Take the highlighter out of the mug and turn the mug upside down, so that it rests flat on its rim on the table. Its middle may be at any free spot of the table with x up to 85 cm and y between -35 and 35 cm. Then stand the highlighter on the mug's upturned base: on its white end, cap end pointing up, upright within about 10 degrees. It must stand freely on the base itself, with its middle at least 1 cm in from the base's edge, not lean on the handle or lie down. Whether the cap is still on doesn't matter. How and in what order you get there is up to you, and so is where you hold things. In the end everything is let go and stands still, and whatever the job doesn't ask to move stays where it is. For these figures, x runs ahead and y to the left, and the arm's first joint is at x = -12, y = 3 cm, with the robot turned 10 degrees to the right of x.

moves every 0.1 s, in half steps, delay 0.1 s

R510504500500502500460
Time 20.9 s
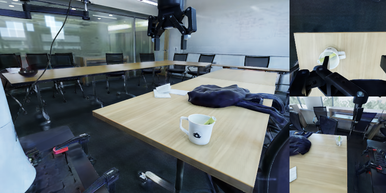C518 R518507372502600495426504567089e421406312

R521508502500502500460
R545518505502512499460
R569526508503522498468
R586536511503540498477
R595546514505554497487
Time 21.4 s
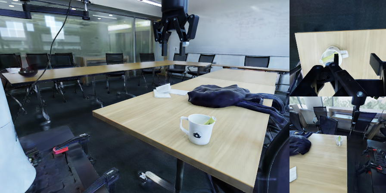C518 R522509372502600496430505571055e424406314

R593552518505566497500
R589554519507572495500
R581552519507576495500
R576550518508578494500
R572550516507580493500
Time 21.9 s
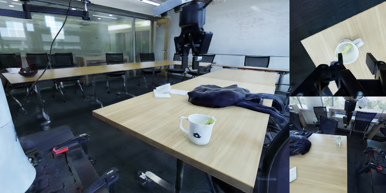C518 R536519373504600497464505593047e436408322

R568550514507580493500
R565552513504580492500
R562552513504580492500
R561556511503580491500
R560558509501580492500
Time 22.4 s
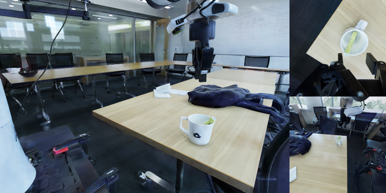C518 R547530375507600497518502598047e446412329

R558562506499580491500
R558566506496578491500
R552566505496566491500
R547566504494556492500
R538556502495538493500
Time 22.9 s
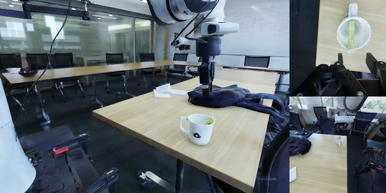C518 R554542375508599493560501580047e455417335

R532544500495526493500
R524526500497514495500
R518510502497508495500
R516500501498504497500
R513496501
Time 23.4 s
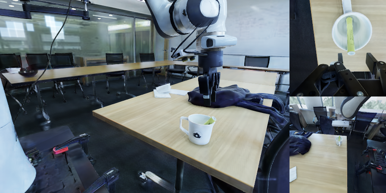C518 R556548376508599491567501574047e459420338

R512496499
R510498500
R507500500
R506500501
hold
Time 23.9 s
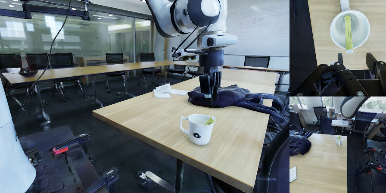C518 R557547376509599491568500573047e460420339

hold
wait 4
R500516497
R503532493
R509564489
R515592487502502499500
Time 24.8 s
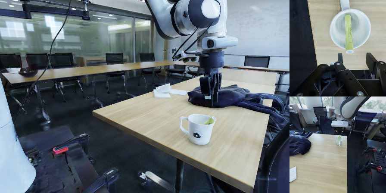C518 R558550375509599490568501573047e461422340

R515592487
R513582491
R509550496
R508522501
R508504504
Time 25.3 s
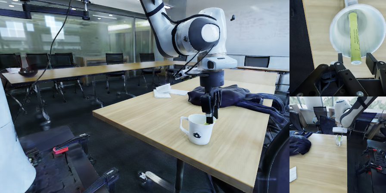C518 R559564373510599488568502573047e467427344

R505496504
R504496502
hold
hold
R495500503
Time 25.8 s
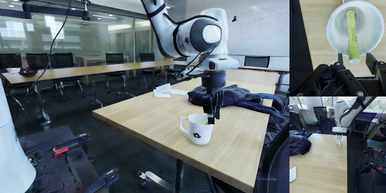C518 R561564373510599489569501572047e467428344

R495500503
R495500503
R496500501
hold
hold
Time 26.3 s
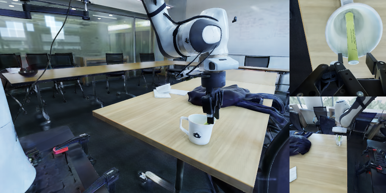C518 R560564373510599491569500573047e468428343

hold
hold
hold
hold
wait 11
R500500500500500500460
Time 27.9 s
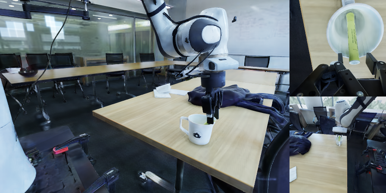C518 R560564373510599491569500573047e467427343

R500500500500500500460
R500500500500500500460
R500500500500500500465
R500500500500500500474
R500500500500500500482
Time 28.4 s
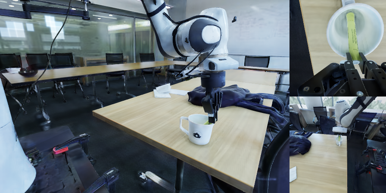C518 R560564373510599491569500573018e467427343

R500500500500500500482
R500500500500500500482
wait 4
R502488499
R503476498
R506442498
R507414495501500504490
R499384513508502514490
R492364530515504521490
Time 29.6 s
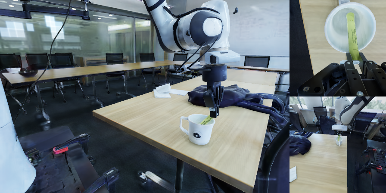C518 R561555374509599493569499572018e465424341

R480392565526506531490
R466430592534508538490
R457486610536508541490
R455530617534506542490
R456564619533506540490
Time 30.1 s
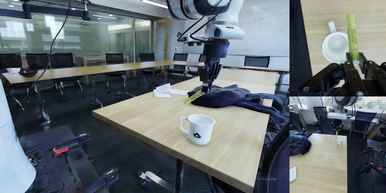C518 R554540388492599512573497569018e462421337

R459586619533506540490
R461602615534506538490
R461608615532506536490
R461614612531506534490
R461616612532508531490
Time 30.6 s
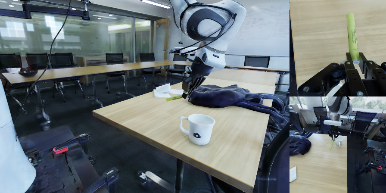C518 R541555411470588536576499565018e472431341

R466620609531508530490
R470626604528508527490
R482618586524506520490
R490610573519506516490
R501590553514504512490
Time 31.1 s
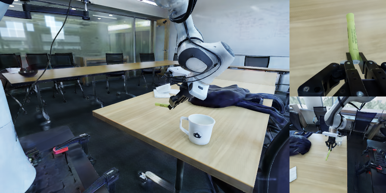C518 R531574428459575551578500562018e482444345

R509572540510504508490
R514558527508504504490
R515550521505504504490
R513538515
R512530511
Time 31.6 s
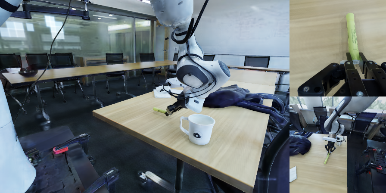C518 R530582432457572555579500562018e487453347

R511522509
R510520508
R510518508
R509520506
R509518506
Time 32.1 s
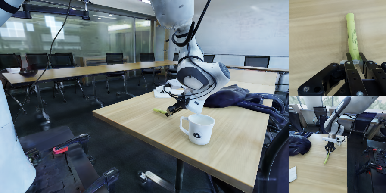C518 R531584433457571555579500562018e488455347

R505514504
R502510503
R500508500
R497504500
R497502500
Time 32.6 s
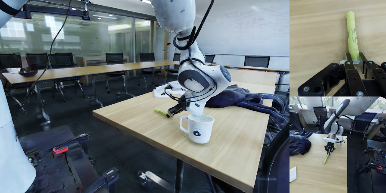C518 R532585433457571556579499561018e489457347

R496502498
R496502498
R496502498498500501528
R496502498498500501528
R496502498498500501528
R496502498498500501520
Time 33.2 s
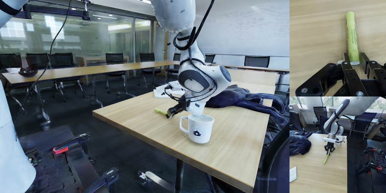C518 R532586433457571556580500561034e489457347

R500490493497498500512
R503478491496498498500
R504458475486496490500
R507436461476492480500
R503422442460488467500
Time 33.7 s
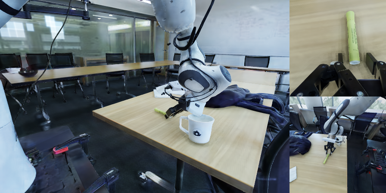C518 R533585433457572555579500561046e487455348

R494412431446484455500
R482414425439482448500
R474416421436482443500
R470426416436482440500
R473434412439482438500
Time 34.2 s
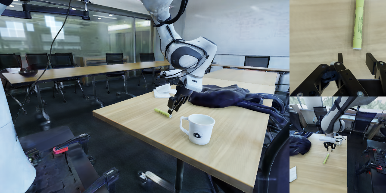C518 R534575423479596520572501569046e472440356

R473440412442482438500
R475444415445482436500
R474446418448482436500
R475448422450482435500
R476452427453482436500
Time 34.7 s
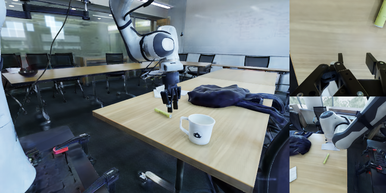C518 R532569410520596481564502577046e450432365

R476456431455480436500
R480464433457480435500
R486472434459480434500
R495482437462482439500
R502486443465484444500
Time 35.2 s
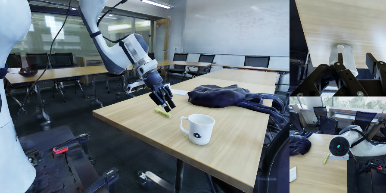C518 R529564401555574462556501583046e429432373

R511488453475488457500
R520488462480492468500
R518486473486496480500
R515484480492498489500
R510480490495498493500
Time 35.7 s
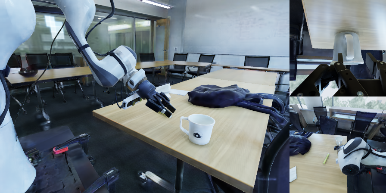C518 R529566394572554457551500586046e415443382

R507478495
R503480498
R502480496
R499484496
R497488495
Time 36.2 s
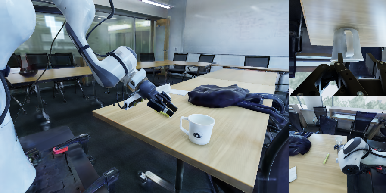C518 R531564394574552458550500587046e414444383

R494494495
R492496496
R492498496
R492500496
R495500496
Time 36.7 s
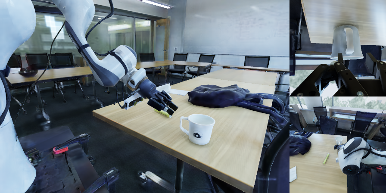C518 R531563393574551457550500587046e414443382

R496502498
hold
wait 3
R511510495
R522516490
R541532479
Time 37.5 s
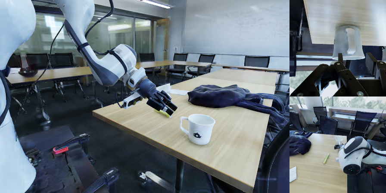C518 R530563393574552457550500586046e414442382

R563546471
R567552473
R562552481
R547540497
R532532507
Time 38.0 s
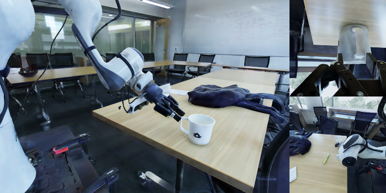C518 R538567386573552455552501585046e419446384

R522524514
R518520515
R516518513
R516518513
R516516509
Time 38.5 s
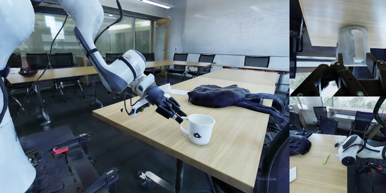C518 R538568387573552456551501586046e419448386

R513512505
R508508501
R504502502
hold
R497498502
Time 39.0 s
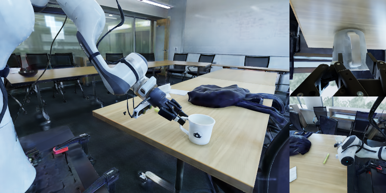C518 R541570388574551457550500587046e420451387

R496498501
R496498498
R496498498
R496498498500502503460
R496498498500502503460
R496498498500502503460
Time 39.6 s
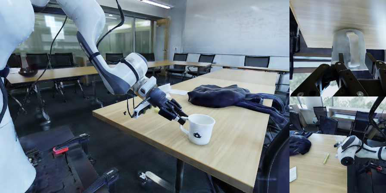C518 R541571388574552457550500587034e420451387

R496496498501500502465
R496496498501500502475
R496496498501500502483
R496496498500500503483
R496496498500500503483
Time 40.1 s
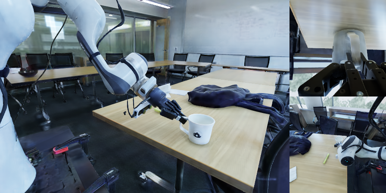C518 R541571388574552458550500587017e420451387

R498496497
R498498497
hold
hold
R503494498501500502490
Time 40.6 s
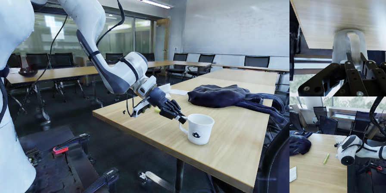C518 R540570388573553458550500587017e421450387

R508490497505500507490
R514480492511500519490
R522470490518500529490
R533460482526500545490
R539454475535502556490
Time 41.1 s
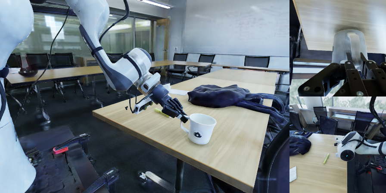C518 R542569387569560460549501587017e427444382

R540450477538504561490
R536446485541506562490
R531446505544508560490
R529448521542512556490
R524458537540518557490
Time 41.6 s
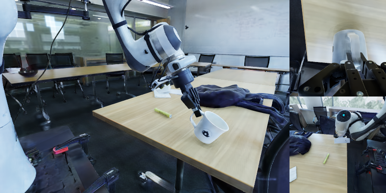C518 R552560382540589476553500585017e450426358

R520472550538522559490
R514492561540526560490
R512510570541530559490
R507530576543534558490
R506548581543538555490
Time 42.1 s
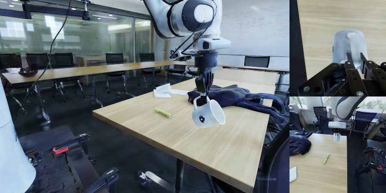C518 R556548388505600500565497576017e461423343

R498564584543540551490
R492574586542542546490
R485578579534536538490
R479578571526532531490
R477574558516524523490
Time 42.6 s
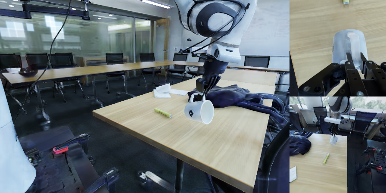C518 R556552400484594530582496557017e471429341

R477572548510518518490
R485570535505514514490
R491572526502512510490
R495566521501510509490
R497560517500510507490
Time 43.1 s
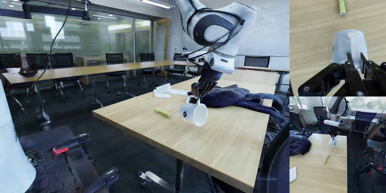C518 R554556404481592535584497554017e473432342

R497554517500508507490
R495550518500508507490
R495548518500508507490
R494550516500508507490
R495548513500508507490
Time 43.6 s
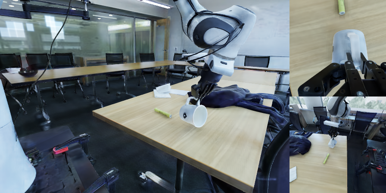C518 R554558405480591535585498553017e474433342

R497538509499506506490
R499522506498504504490
R500506503
R494506499
R493506497
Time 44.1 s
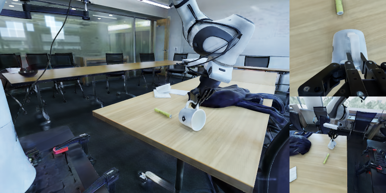C518 R554562406480591536586499551017e476436344

R493506497
R493506497
R492506499498500501540
R492506499498500501540
R492506499498500501540
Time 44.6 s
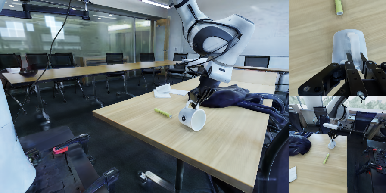C518 R554563406480591536587500550021e476436344

R496500498498500501540
R502492496495500496540
R505488497491500494540
R501494502478500486538
R499498508467498477530
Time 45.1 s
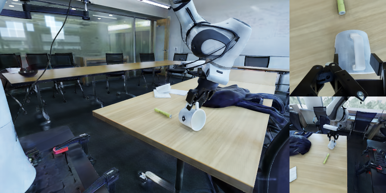C518 R553565406479592533587501550064e476437346

R491506519451498468521
R484510523442498462512
R482516523435498460500
R485522520433500457500
R494530516432500455500
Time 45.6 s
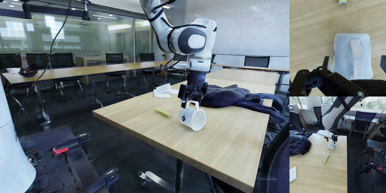C518 R550567411499600496586502550089e465438361

R503536515432498455500
R511538512438498460500
R516536509444498466500
R521530502454498473500
R525522497463500479500
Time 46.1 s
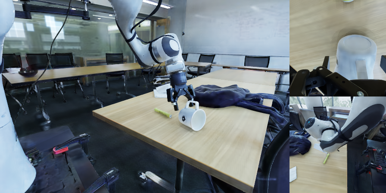C518 R547572414521591464586500550089e454447377

R524518496469500483500
R521514495472500485500
R518516495475498488500
R514518495475498488500
R513522491476498490500
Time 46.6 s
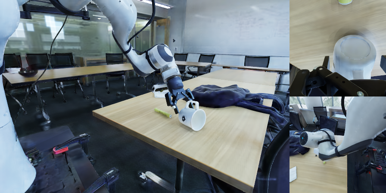C518 R549576414531580448587499550089e450458384

R514526488476498490500
R516528484480498492500
R519528482484498494500
R516518484489498495500
R514510488492500499500
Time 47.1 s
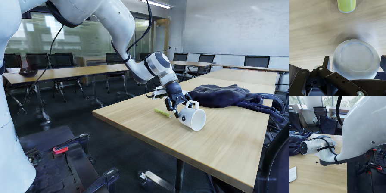C518 R550580413535573441586499550089e450465387

R509502491494500499500
R504500495
R503500493
R503500493
R501502494
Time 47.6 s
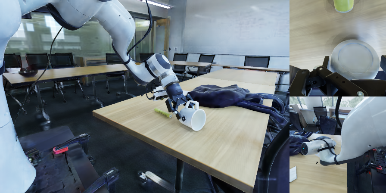C518 R551580412535572441587499550089e450467388

R500504497
R500504497
hold
hold
hold
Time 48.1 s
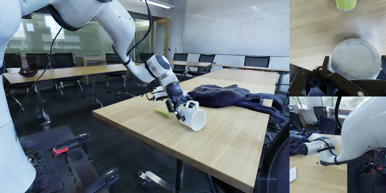C518 R552580412536571439586499550089e450467388

hold
hold
hold
hold
hold
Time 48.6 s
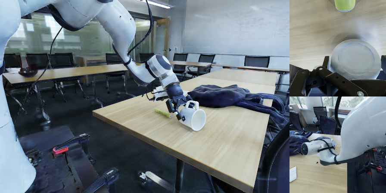C518 R552581412535571440587500550089e451467388

R498498501500498503460
R498498501500498503460
R500498500500498503460
R500498500501500502460
R500498500500500500460
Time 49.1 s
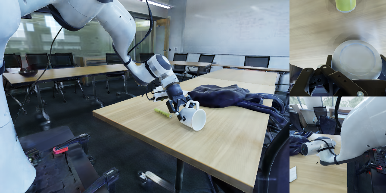C518 R551581412535571439586500550081e451467388

R500498500500500500460
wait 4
R500486500
R500474500501500502490
R502456506513500508490
R502440510524502513490
R501434516542502525490
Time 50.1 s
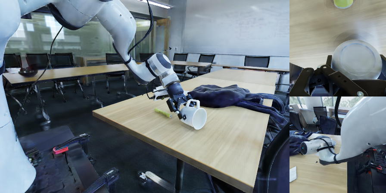C518 R553577413535573441586500551081e452464385

R497436524557504533490
R496446525569504540490
R494452526576504542490
R492462527576504542490
R491470528577504541490
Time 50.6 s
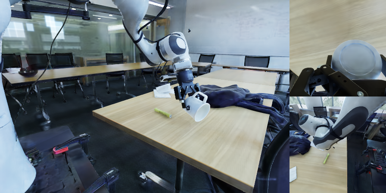C518 R556568418513595473587502550081e462450373

R492478530576504539490
R496486529576504539490
R499492527575504538490
R504498527575506538490
R507506527574508536490
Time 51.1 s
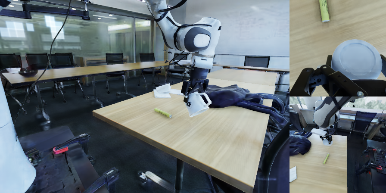C518 R556564423489598516586502551081e473443358

R508510526574508539490
R509522528569508540490
R516534530567508541490
R518546529557508533490
R518558529548508530490
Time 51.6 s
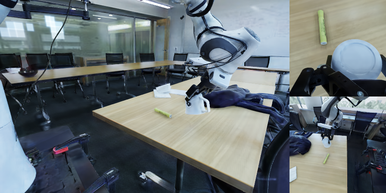C518 R557562426469577556587499550081e486449343

R514564527532506521490
R508564526518506515490
R506558523510506510490
R501552519504506509490
R499540513503506508490
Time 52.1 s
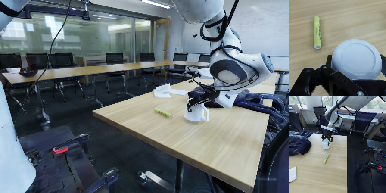C518 R560570428463563568587497550081e494461339

R499534508501506509490
R497528507500506507490
R495526506500506507490
R495526506499508508490
R493528505499508508490
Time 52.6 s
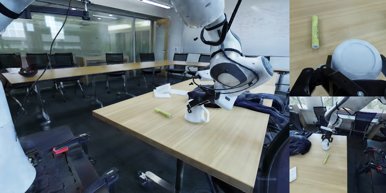C518 R560570429463562569587497549081e494463339

R495526503499506508490
R497522502497504507490
R500514500
R500514500
R497512500
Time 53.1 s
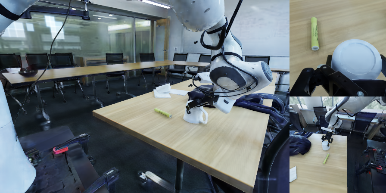C518 R560572429462561570588500547081e495465340

R497512500
R497512500
R498512497
R498512497
R498512497499500498514
R498510497499500498509
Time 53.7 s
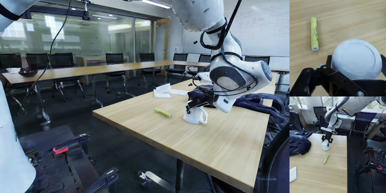C518 R560572430462561570588501547081e495465340

R498510497499500498509
R498508497499500498505
R504490492
R511474488
R507446478490498490500
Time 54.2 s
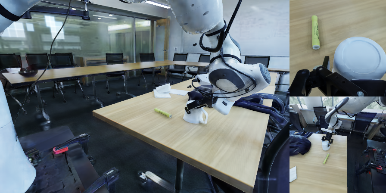C518 R559574429462561569588502547089e494464341

R499422471481496487500
R472414478461494476500
R442418487444492468500
R415438504432490462500
R396456512428490460500
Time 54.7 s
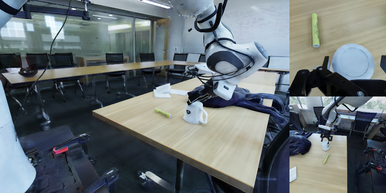C518 R559566429468575558587499550089e488455345

R392476512430490459500
R394490508431492458500
R401502508434492458500
R406508509436492457500
R413514515440492456500
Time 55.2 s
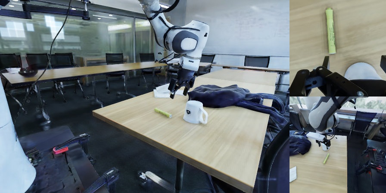C518 R539564439490599513582501557089e466442364

R418518518442492455500
R431524516450494459500
R443532513453494464500
R468534500464496474500
R491530491473498482500
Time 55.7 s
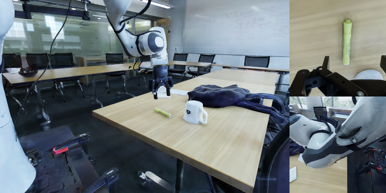C518 R524568445512598485580500560089e450443376

R510518486483500490500
R517506483489500495500
R516498484493500497500
R510492486493500497500
R505494487494500499500
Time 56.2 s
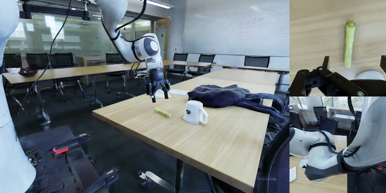C518 R524572446518596478579499561089e447447380

R502494486493500500500
R501496487
R500498493
hold
hold
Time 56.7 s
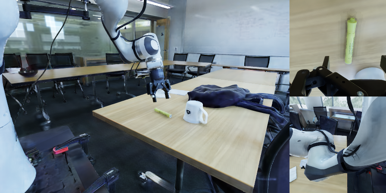C518 R524571444519595475579500561089e447447380

hold
hold
hold
hold
hold
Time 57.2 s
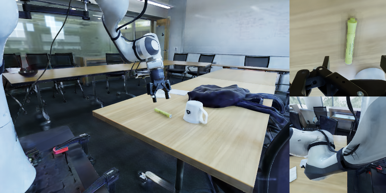C518 R524572444518595475579501561089e448448380

hold
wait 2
R504514495500500500460
R506528491500500500460
R513558484500498500460
R518584477502498499468
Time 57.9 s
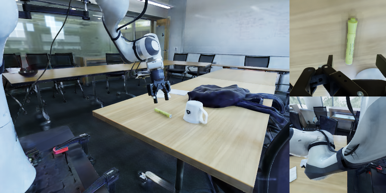C518 R524573443518595474580501560068e449449380

R519586482502498499477
R518580487503496498487
R513552498
R509530506506496498500
R508514511506496498500
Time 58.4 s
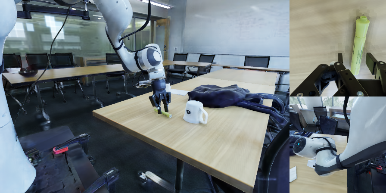C518 R526585439518595473580502560047e451454382

R508506511506498498500
R508506511
R509506509
R506508505
R504508502
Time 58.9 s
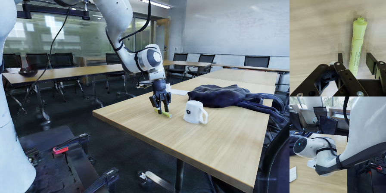C518 R527585440519595475579500561047e451454382

R500508500
R498506501
hold
hold
hold
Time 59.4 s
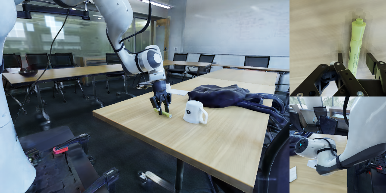C518 R527586440519595476579500561047e451455382

hold
hold
hold
hold
R500498500499498498460
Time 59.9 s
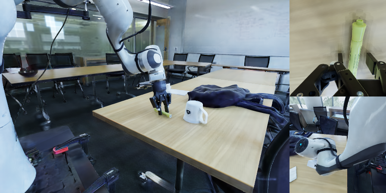C518 R527586440518595476579500561047e451455382

R500498500499498498460
R500498500499500498460
R502498499499500498465
R500498497499500498474
R500498497500500500483
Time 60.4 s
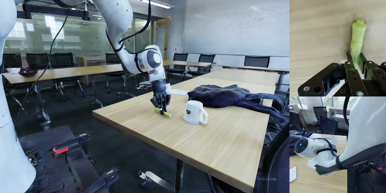C518 R527586441519595476579500561017e451454382

R500498497500500500483
R500500497500500500483
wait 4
R499488498
R500478497502500503490
R506454498510502508490
R512432496518504515490
R521410492533506526490
R526396489544506535490
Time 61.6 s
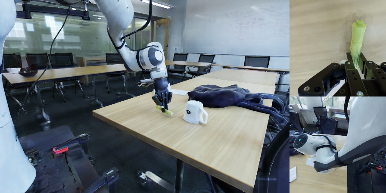C518 R530580441515597481580499560017e454451378

R531392485553508541490
R533392482557508543490
R533400482560508544490
R531408481561506543490
R529418482561506543490
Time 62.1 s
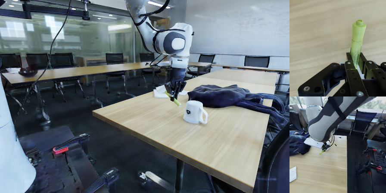C518 R541563438490598516583499555017e466441362

R529422482561506543490
R532428483561506543490
R536430485563506541490
R544438486566506542490
R552446488567506541490
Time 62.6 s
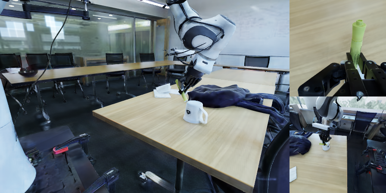C518 R548552432470580552587500550017e478440346

R558464489569506540490
R562478491571506538490
R557494494562506533490
R554504497554506528490
R541506503541504520490
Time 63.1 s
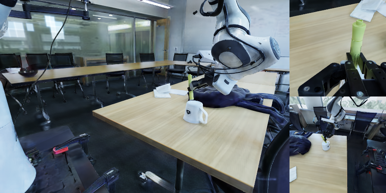C518 R556550426460547579589500545017e490450334

R533504509530502515490
R525502512522500511490
R520502511519500509490
R517506507515498507490
R514512502512500506490
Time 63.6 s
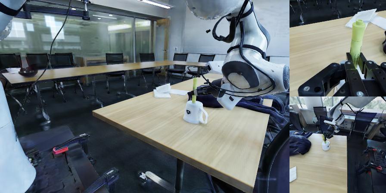C518 R559552427459535584590500544017e496460331

R511512502509500506490
R511512502505500504490
R511512502
R508512501
R508512501
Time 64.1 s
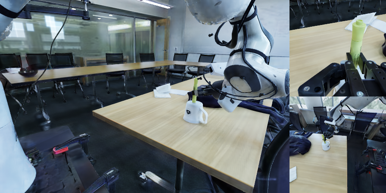C518 R560552427458532585590500544017e497463330

R507512500
R507512500
R507512500
R507512500
R506512498
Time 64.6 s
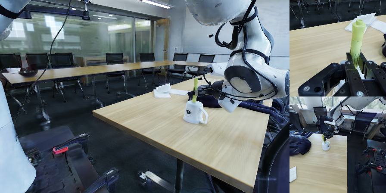C518 R560552428458532585590500545017e497464330

R506512498
R506512498
R506512498
R506512498501500502540
R505512497501500502540
R505512497501500502540
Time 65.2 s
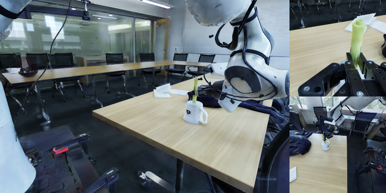C518 R560553428458531585590500545021e497464330

R506508498501500502532
R508498497501500502524
R506492498500500500515
R502488499500500500507
R497490500
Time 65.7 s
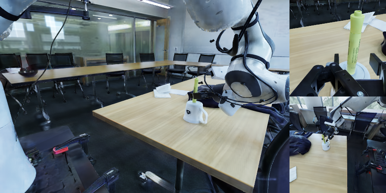C518 R562555427458531586590499544058e498467330

R494494499
R493496497
R493498497
R495498496
R495498496
R495498496
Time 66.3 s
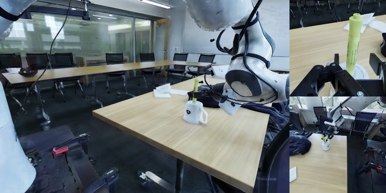C518 R561554428458531586590499544058e498467330

R499492488
R505490479
R518476453
R528466429
R537458413
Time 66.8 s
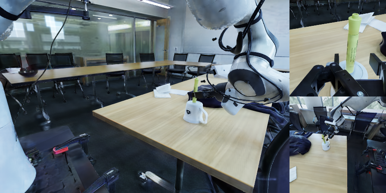C518 R563553423458531586590500544058e498466328

R542454407
R534462427
R525472448
R513486476
R505496494
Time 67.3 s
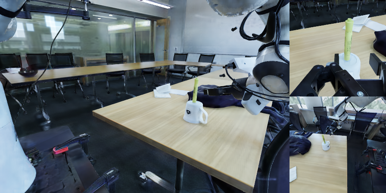C518 R569546409459530586590500543058e498464322

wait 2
R501502504
R501502504
R502502503
R502504503
R501502502
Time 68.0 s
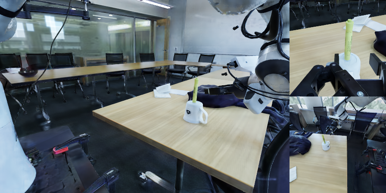C518 R570545409458531585590500544058e498464322

R501502502
hold
hold
hold
hold
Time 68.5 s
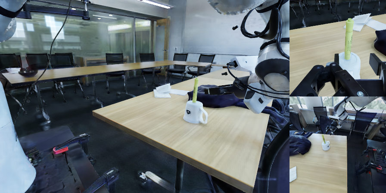C518 R570545409458531585590500545058e498464322

hold
hold
hold
hold
hold
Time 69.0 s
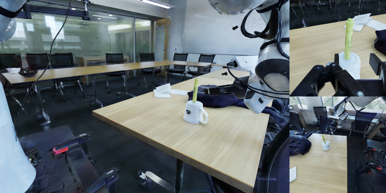C518 R569545409458531585590500545058e498464322

hold
hold
hold
hold
hold
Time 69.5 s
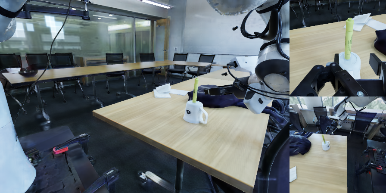C518 R569546409458531585590500544058e498464322

done
